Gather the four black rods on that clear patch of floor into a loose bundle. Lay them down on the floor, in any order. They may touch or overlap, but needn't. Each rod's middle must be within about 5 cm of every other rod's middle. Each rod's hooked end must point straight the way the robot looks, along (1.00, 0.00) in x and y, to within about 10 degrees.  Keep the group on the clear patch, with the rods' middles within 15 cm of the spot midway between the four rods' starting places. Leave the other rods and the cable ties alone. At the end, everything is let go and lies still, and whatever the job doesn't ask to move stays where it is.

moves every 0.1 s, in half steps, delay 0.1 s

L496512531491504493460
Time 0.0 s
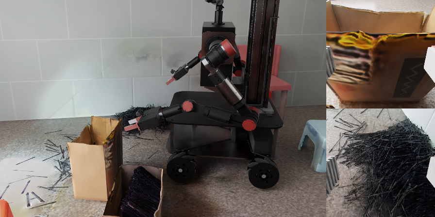C520 R507647798424564510515502599070e630626794 L457646604408537514515498599070e593634584

R503502495 L494526559478508485460
R503502495 L492536588468512476468
L493548604462516471480
L498556609461522467492
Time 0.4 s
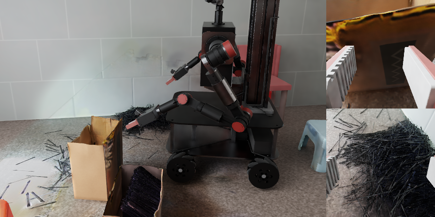C520 R507647798424564510515502599070e630626794 L457653620416553513523513596035e583638592

L503560603459524466500
L508568600458528464500
L512572595460530459500
L519576588461536457500
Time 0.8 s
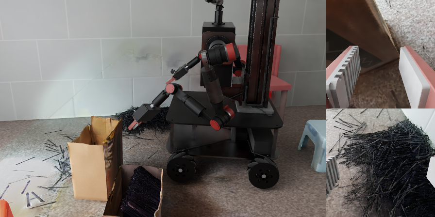C520 R507647798424564510515502599070e630626794 L458667643437577508549531581030e561641607

L522580584461542455500
L531588572465544453500
L534588566471546450500
L534586556476548449500
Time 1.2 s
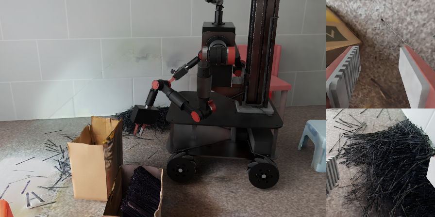C520 R507647798424564510515502599070e630626794 L465685662470595501583526550030e541636621

L539586545478550449500
L541592545487558467500
L540600543494568489500
L541596531497568494500
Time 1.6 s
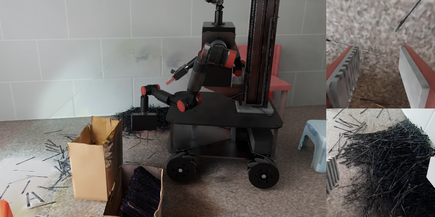C520 R507647798424564510515502599070e630626794 L475706676497600495600502499030e526628629

L534584523497566496500
L522566515498538498500
L513548508498510498500
L504526499
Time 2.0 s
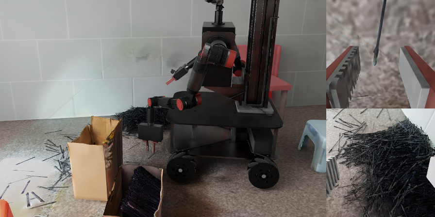C520 R507647798424564510515502599070e630626794 L481720680499600494595499467030e525627631

L499510494
L499506492
L499506492
L499506492
L497504490
L499504494
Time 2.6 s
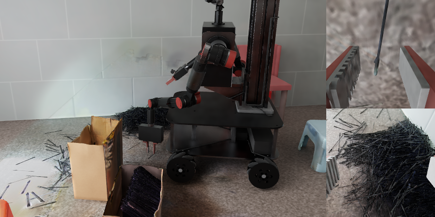C520 R507647798424564510515502599070e630626794 L482722681499600494594499467030e524626632

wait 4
L499502496
L497506494
L497508494500498502500
L497506494
L499508494
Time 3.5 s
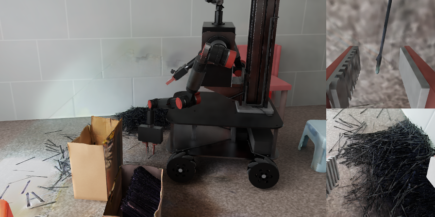C520 R507647798424564510515502599070e630626794 L480723679497600494595501468030e524626631

L499508494
L499508496
L499508496500498500500
L499508496
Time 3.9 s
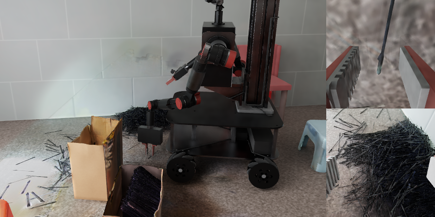C520 R507647798424564510515502599070e630626794 L480724679497600494595501468030e524626631

L500508498
L500508498
L500508498
L500508500
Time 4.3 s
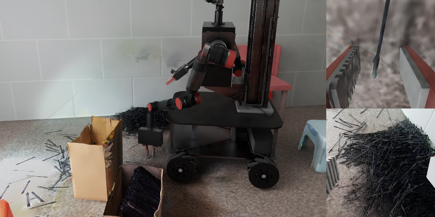C520 R507647798424564510515502599070e630626794 L481727678498600494595500469030e524626631

L500506500
L500506500
L500506500
L500500500
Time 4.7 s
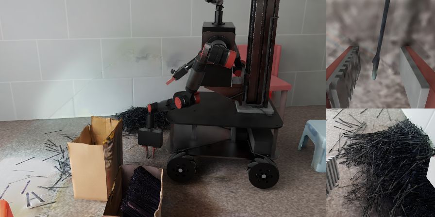C520 R507647798424564510515502599070e630626794 L480728677498600493595500469030e523625632

L500500500
hold
hold
hold
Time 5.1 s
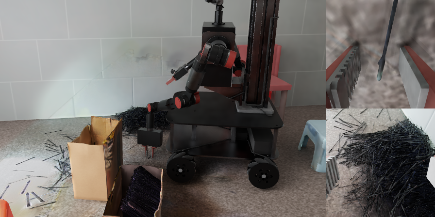C520 R507647798424564510515502599070e630626794 L479727678497600494595501469030e523625632

hold
L500500500500500500471
L500500500500500500471
L500502500500500500480
L500500500500500500493
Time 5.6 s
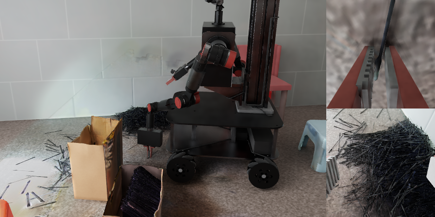C520 R507647798424564510515502599070e630626794 L480727678497600494595501469005e523625631

L500480500
L500460500
L500476500
L502496498
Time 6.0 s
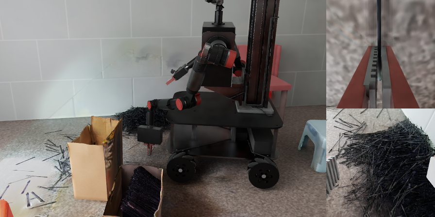C520 R507647798424564510515502599070e630626794 L480723678497600494595501470003e524627630

hold
hold
hold
hold
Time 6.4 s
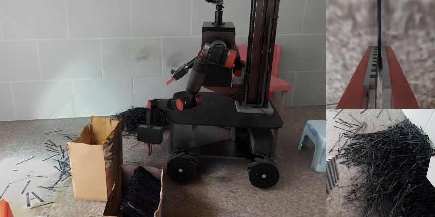C520 R507647798424564510515502599070e630626794 L480723678497600494595501470003e524627629

L496498515504524499498
L492494527510546499498
L488490540516564500498
L485492549520580501498
L485498551521584505498
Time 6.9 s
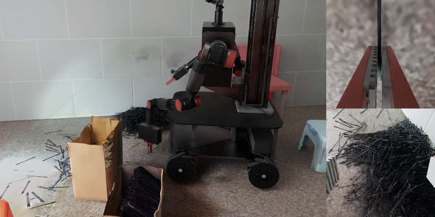C520 R507647798424564510515502599070e630626794 L479722684498600504575504434003e523627628

L485500551522584509498
L485506551522582513498
L483512551523580517498
L486514540519566518498
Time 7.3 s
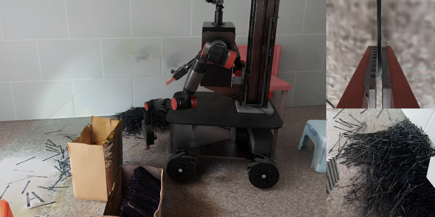C520 R507647798424564510515502599070e630626794 L476723696498597523517523404003e518625626

L488510532514550514498
L495508519507526507514
L498510502500504502510
L500504502
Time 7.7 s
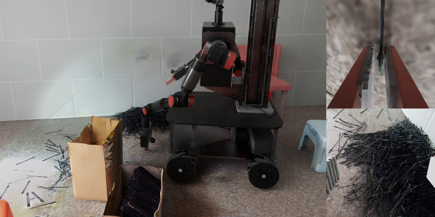C520 R507647798424564510515502599070e630626794 L474726701498595531486531406014e514622627

hold
hold
hold
hold
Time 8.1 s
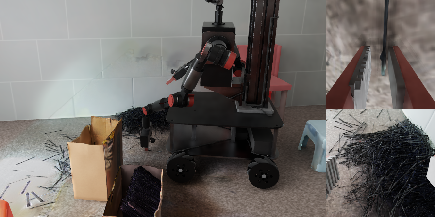C520 R507647798424564510515502599070e630626794 L474726701498595531486531406013e514622627

L495484479494500499500
L488466459488500500500
L480472430484500500513
L475488398479500497513
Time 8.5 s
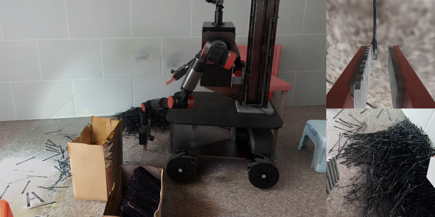C520 R507647798424564510515502599070e630626794 L472721695498597526485525404016e513624623

L470498391479498497507
L470506387480498499500e497508462
L474512403480500499500e497504478
L480520418480500499500
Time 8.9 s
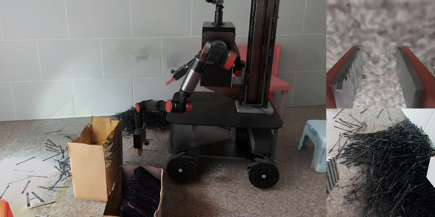C520 R507647798424564510515502599070e630626794 L465721670499600508487508401026e511625614

L484520446486500500500
L491522467492500499500
L496512486
L497504496
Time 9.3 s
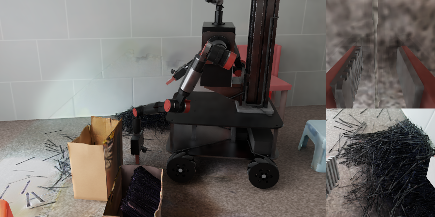C520 R507647798424564510515502599070e630626794 L464726660501600500487500401026e509624614

L500500502
hold
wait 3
L498502502
L497506505
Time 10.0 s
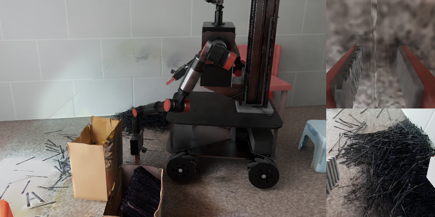C520 R507647798424564510515502599070e630626794 L463726661501600500487500401026e509624614

L499508504
L499504504
L498504502
L500506502
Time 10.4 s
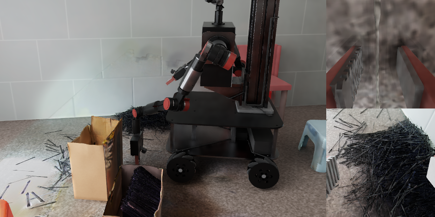C520 R507647798424564510515502599070e630626794 L463727661501600500487500401026e509623616

L500506502
L500506500
L500500500
L500500500
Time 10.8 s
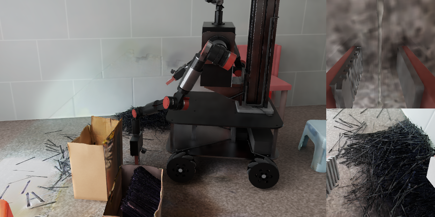C520 R507647798424564510515502599070e630626794 L462728662500600501487501401026e508622617

hold
hold
hold
hold
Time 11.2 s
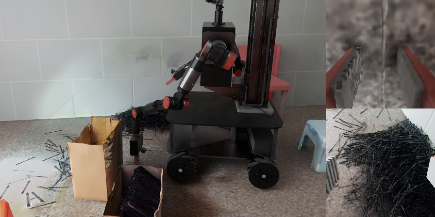C520 R507647798424564510515502599070e630626794 L462728663500600501487501401026e508622617

L500500500500500500474
L500500500500500500474
L500500500500500500483
L500500500500500500495
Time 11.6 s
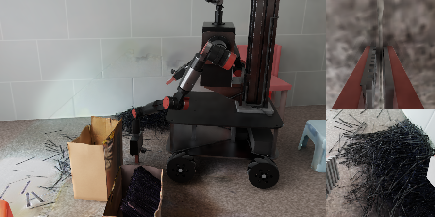C520 R507647798424564510515502599070e630626794 L462728663500600501486501401001e508622617

L500480500
L500460500
L500476500
L500496500
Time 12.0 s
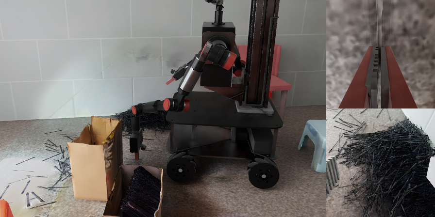C520 R507647798424564510515502599070e630626794 L462722663500600501486501401001e509623615

hold
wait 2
L516496526502500500500
L532492552506500499500
L550494580510500499500
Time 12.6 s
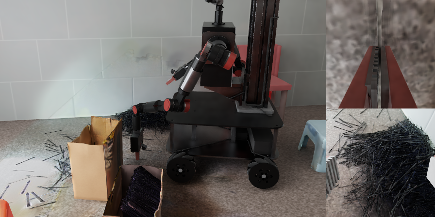C520 R507647798424564510515502599070e630626794 L464722665500600501487501401001e510624615

L559496599512500498499
L561504602514502498500
L561514602514502498500
L550518582510502499500
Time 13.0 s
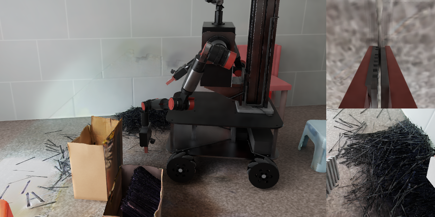C520 R507647798424564510515502599070e630626794 L476723686501599511486511402001e515624624

L540516565508502499500
L522510539504500499514e515488536
L507510505500500500511e509494519
L502504502500500500506
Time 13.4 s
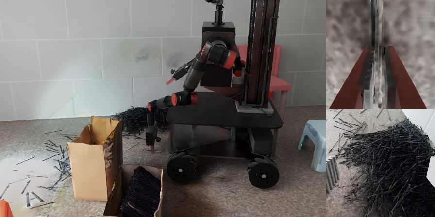C520 R507647798424564510515502599070e630626794 L483726697502599515486515402010e519622632

hold
hold
hold
hold
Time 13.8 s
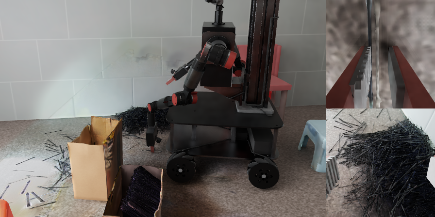C520 R507647798424564510515502599070e629627795 L484727696502599515486515402013e519622632

R481518479496492486460 L495472493498494500500
R463536455492484473460 L490444485498490500500
R440546436487472464468 L485434454494478501540
R430558421482464456480 L479428426490466501540
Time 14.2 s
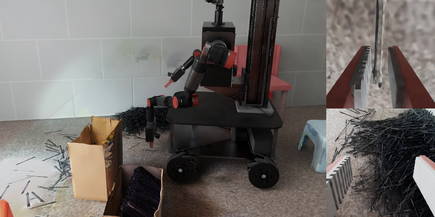C520 R503654791434575500507506600042e612634796 L482718695501599514492514401018e520626628

R429560415478460457492 L480442406490470501540
R433562415476460457500 L478452402494474503536
R435566414486464474500 L481462394494476503524
R435568414497468492500 L482470389492478501511
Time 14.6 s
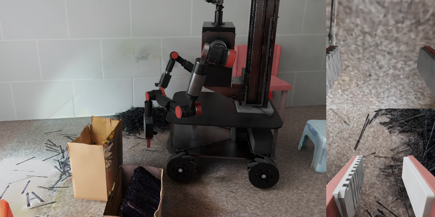C520 R489668773464589473482522596030e575639798 L477705675497600508514509401064e523633614

R443572413505470503500 L480472392494480503500
R447578415509470509500 L480476390496482503500
R450578416510472511500 L483482399496486503500
R454584416510472511500 L485486411496488503500
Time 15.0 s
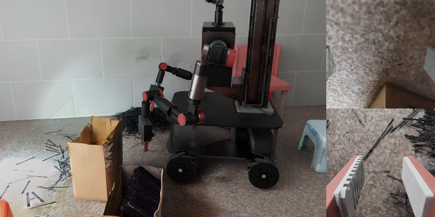C520 R477685754470590469459518590030e565639790 L473700652494600504528505404070e526636600

R452586418510470511500 L491490437498490500500
R454586420510470511500 L493496454498494500500
R454588422510472511500 L497498476
R452588422510472511500
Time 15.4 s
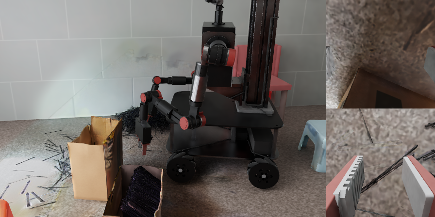C520 R465707735470590469437505577030e555636780 L471698639493600502534504406070e527637592

R460580431507478507500
R461570443505486505500
R472552458502494502500
R482536470
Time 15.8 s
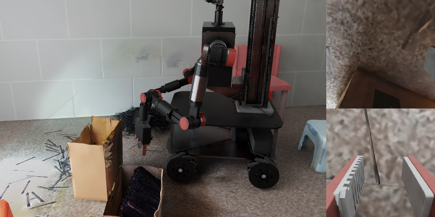C520 R458721723470590469428500569030e545631771 L471698639493600502534504406070e527637591

R492518485
R499504496
hold
hold
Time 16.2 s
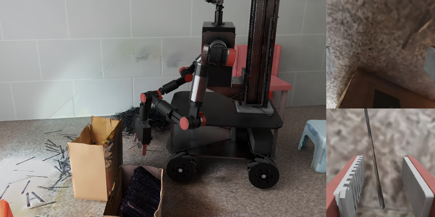C520 R457724720470590469427500569030e540628767 L471698639493600502534504406070e527637591

R500502498
R502504498502500498500
R504504497503500495500
R502504498
R502504498504502497500
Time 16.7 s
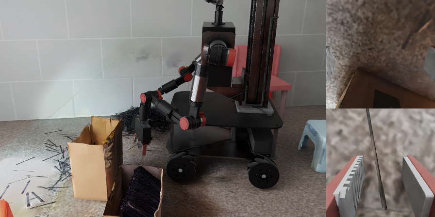C520 R457725720471591470428500569030e538627766 L471698639493600502534504406070e527637591

R502504498
R502504498
R500506500
R500506500
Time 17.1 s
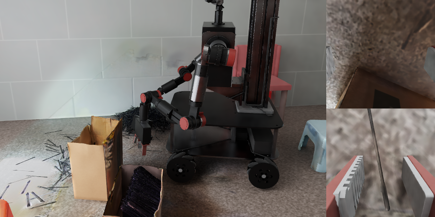C520 R457726720472592472428500570030e537626765 L471698639493600502534504406070e527637591

R500504500
R500504498
R500504498
R500504500
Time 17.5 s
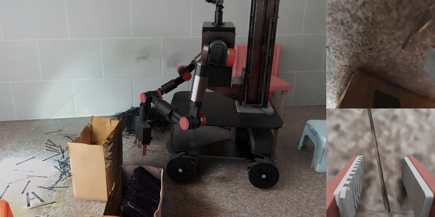C520 R457727720472592472428500569030e537625764 L471698639493600502534504406070e527637591

R500506500
R500504500
R500500500
R500500500
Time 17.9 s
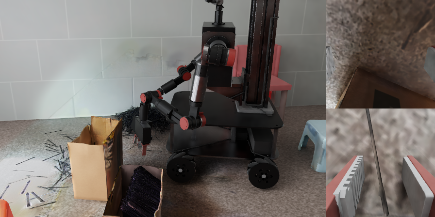C520 R457727719472592471428500569030e536625764 L471698639493600502534504406070e527637591

R504508501
hold
hold
hold
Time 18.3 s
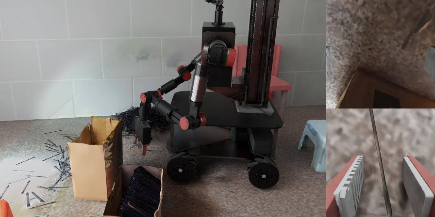C520 R457727719472592471428500569030e536625764 L471698639493600502534504406070e527637591

R500500500500500500471
R500500500500500500471
R500500500500500500481
R500500500500500500493
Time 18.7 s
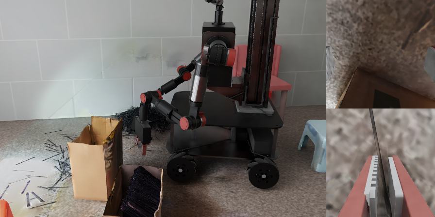C520 R457727719472592471428500569004e537625764 L471698639493600502534504406070e527637591

R500480502
R500460500
R502476500
R500496502
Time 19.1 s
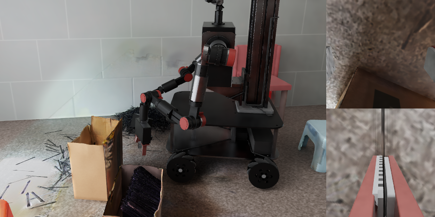C520 R457722718472591471428500569001e539627765 L471698639493600502534504406070e527637591

hold
hold
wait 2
R509494493509476505509
R518488485516452510500
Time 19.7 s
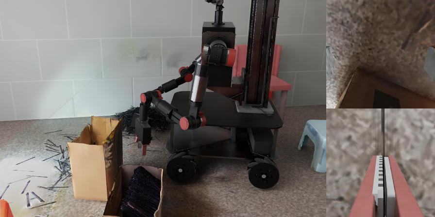C520 R458722718473592471425498566002e540627766 L471698639493600502534504406070e527637591

R527486480520430515500
R533482477523414519500
R535482475523410517500
R535486477523410517500
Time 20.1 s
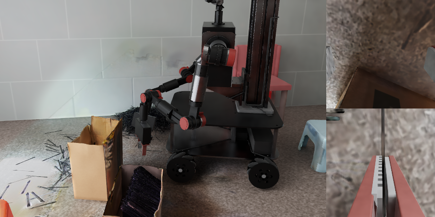C520 R464718714477593472403480514002e541629766 L471698639493600502534504406070e527637591

R533488475521408519500
R533492475519410518500
R533494475519410518500
R533496475517408518500
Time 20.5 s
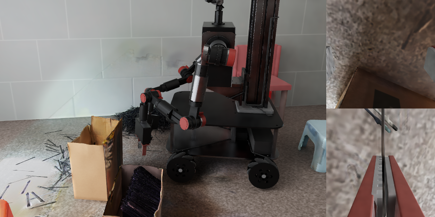C520 R471717709483595474422471444002e541629767 L471698639493600502534504406070e527637591

R531498477512416514500
R527500480512424512500
R522502483510438511500
R518500485505452507500
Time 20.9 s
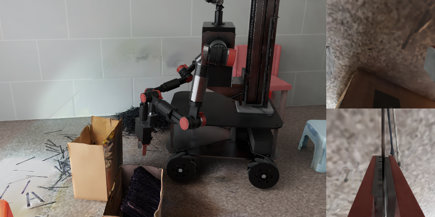C520 R477716705489596475474473407002e540628767 L471698639493600502534504406070e527637591

R507514491503476504500
R495528493
R491532493
R489528494
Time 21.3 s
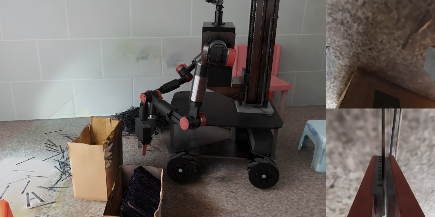C520 R478721704490596476490475404002e539627764 L471698639493600502534504406070e527637591

R493518495500500500514
R497510494500500500510
R497504496
hold
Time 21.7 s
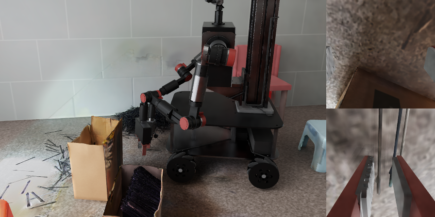C520 R477725703490597476490475404013e537625759 L471698639493600502534504406070e527637591

hold
hold
R509484519501512492500
R516466540502524486500
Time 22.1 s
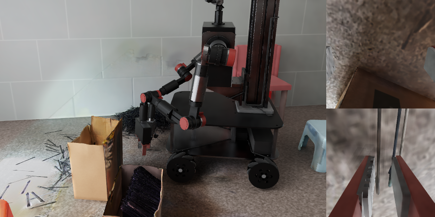C520 R478723702491597475488475404013e537625761 L471698639493600502534504406070e527637591

R526474569503532479518
R535490604506540473518
R540500609508540475510
R538510610509538477500
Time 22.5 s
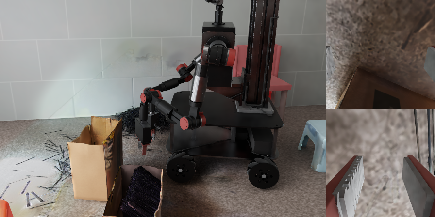C520 R484719721503598480456483412031e540629773 L471698639493600502534504406070e527637591

R536518596511536478500
R530522581511536480500
R520522554508526485500
R513524533505516489500
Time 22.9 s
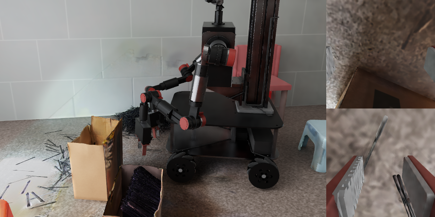C520 R490722737512598485436496423031e542631780 L471698639493600502534504406070e527637591

R504514514501508496500
hold
hold
hold
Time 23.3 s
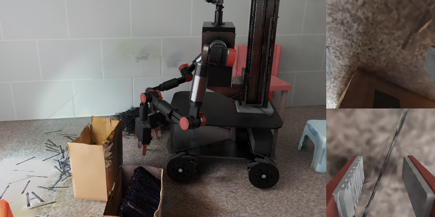C520 R492725741515598486431499427031e542630780 L471698639493600502534504406070e527637591

hold
R500502500
R500504502
R500506502
R500506500502502500500
R500506500
hold
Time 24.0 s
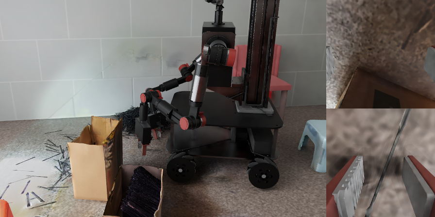C520 R492726741515598486430500428031e541630780 L471698639493600502534504406070e527637591

R500504500
R500506500
R500504500
R500504500
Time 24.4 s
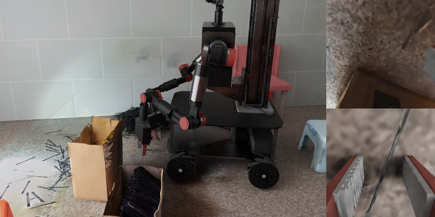C520 R492727741515598486430500429031e541630780 L471698639493600502534504406070e527637591

R500506500
R500500500
R500500500
hold
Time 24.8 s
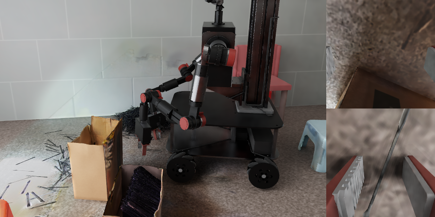C520 R492727741514598486431500428031e541630779 L471698639493600502534504406070e527637591

hold
hold
R500500500500500500470
R500500500500500500470
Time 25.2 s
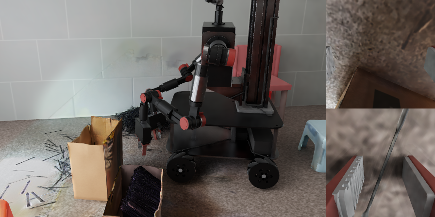C520 R491727741514598486431500428026e541630779 L471698639493600502534504406070e527637591

R500500500500500500479
R500498500500500500492
R500480500
R500462500
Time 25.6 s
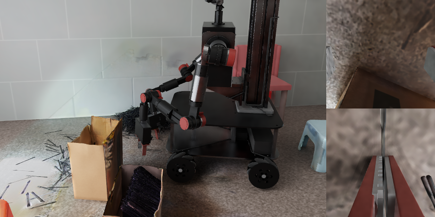C520 R492727740514598486431500428002e541630780 L471698639493600502534504406070e527637591

R500476498
R500496502
hold
hold
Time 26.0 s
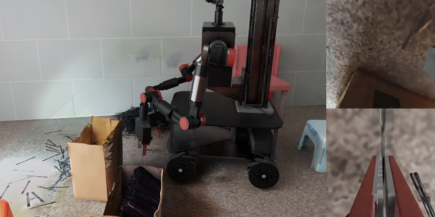C520 R492723740514598485431499428002e542631780 L471698639493600502534504406070e527637591

hold
R494494475497486505509
R490490445493474509500
R484490419492464515500
R481490398489454520500
R481500394489452520500
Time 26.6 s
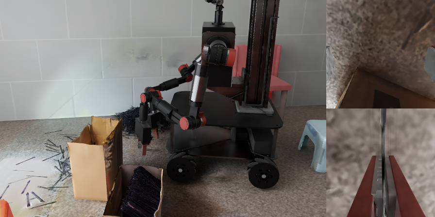C520 R489721728509598484449491415002e541630775 L471698639493600502534504406070e527637591

R481510394491452520500
R485512413494460517500
R488512431496470515500
R492514459497484508500
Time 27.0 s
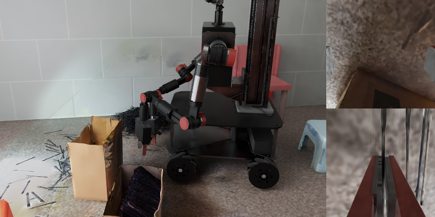C520 R485724706501598480484480403002e538626762 L471698639493600502534504406070e527637591

R496518488
R497510496500500500514
R499504496500500500510
hold
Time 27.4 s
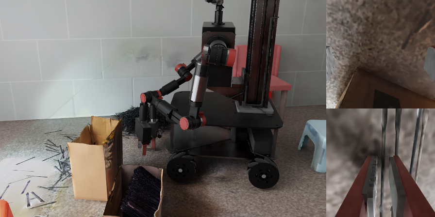C520 R485726705501598480486480403012e537624758 L471698639493600502534504406070e527637591

hold
hold
hold
R497472507502506498500
R492442515504512497500
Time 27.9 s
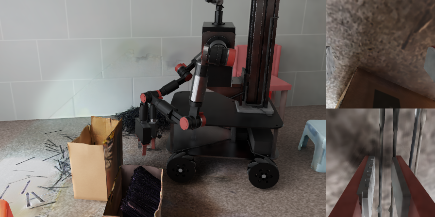C520 R485725704501598480485480403013e537624758 L471698639493600502534504406070e527637591

R491426548512524496540
R492416572516534496540
R496424587516532496540
R496436598514530498536
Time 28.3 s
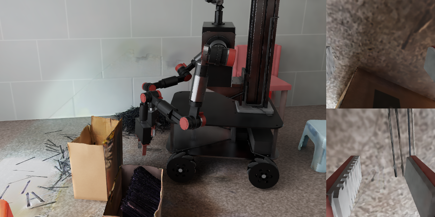C520 R483708714500599487466488407041e537627768 L471698639493600502534504406070e527637591

R499450607512528498523
R502454611512524498511
R500462599510520499500
R501472589508518499500
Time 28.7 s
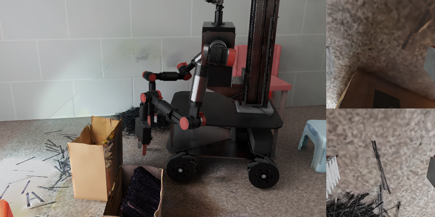C520 R483697736500600496448496415070e538628782 L471698639493600502534504406070e527637591

R501482566506512501500
R501488546504508501500
R500494526
R499498508
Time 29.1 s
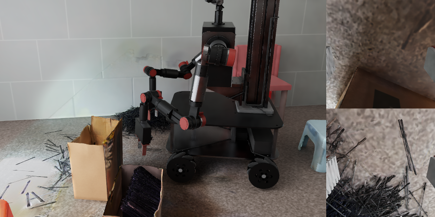C520 R483693749499600500441500420070e540629789 L471698639493600502534504406070e527637591

hold
hold
hold
hold
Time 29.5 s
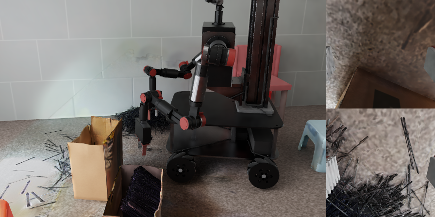C520 R483693749499600500441500420070e540629790 L471698639493600502534504406070e527637591

hold
hold
hold
hold
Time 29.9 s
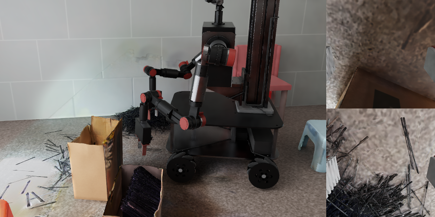C520 R483693749499600500441500420070e540629790 L471698639493600502534504406070e527637591

hold
hold
hold
hold
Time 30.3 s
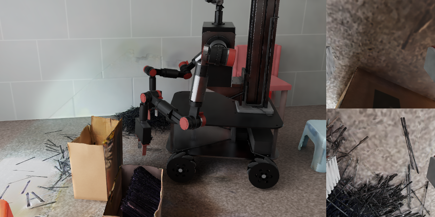C520 R483693749499600500441500420070e540629790 L471698639493600502534504406070e527637591

done
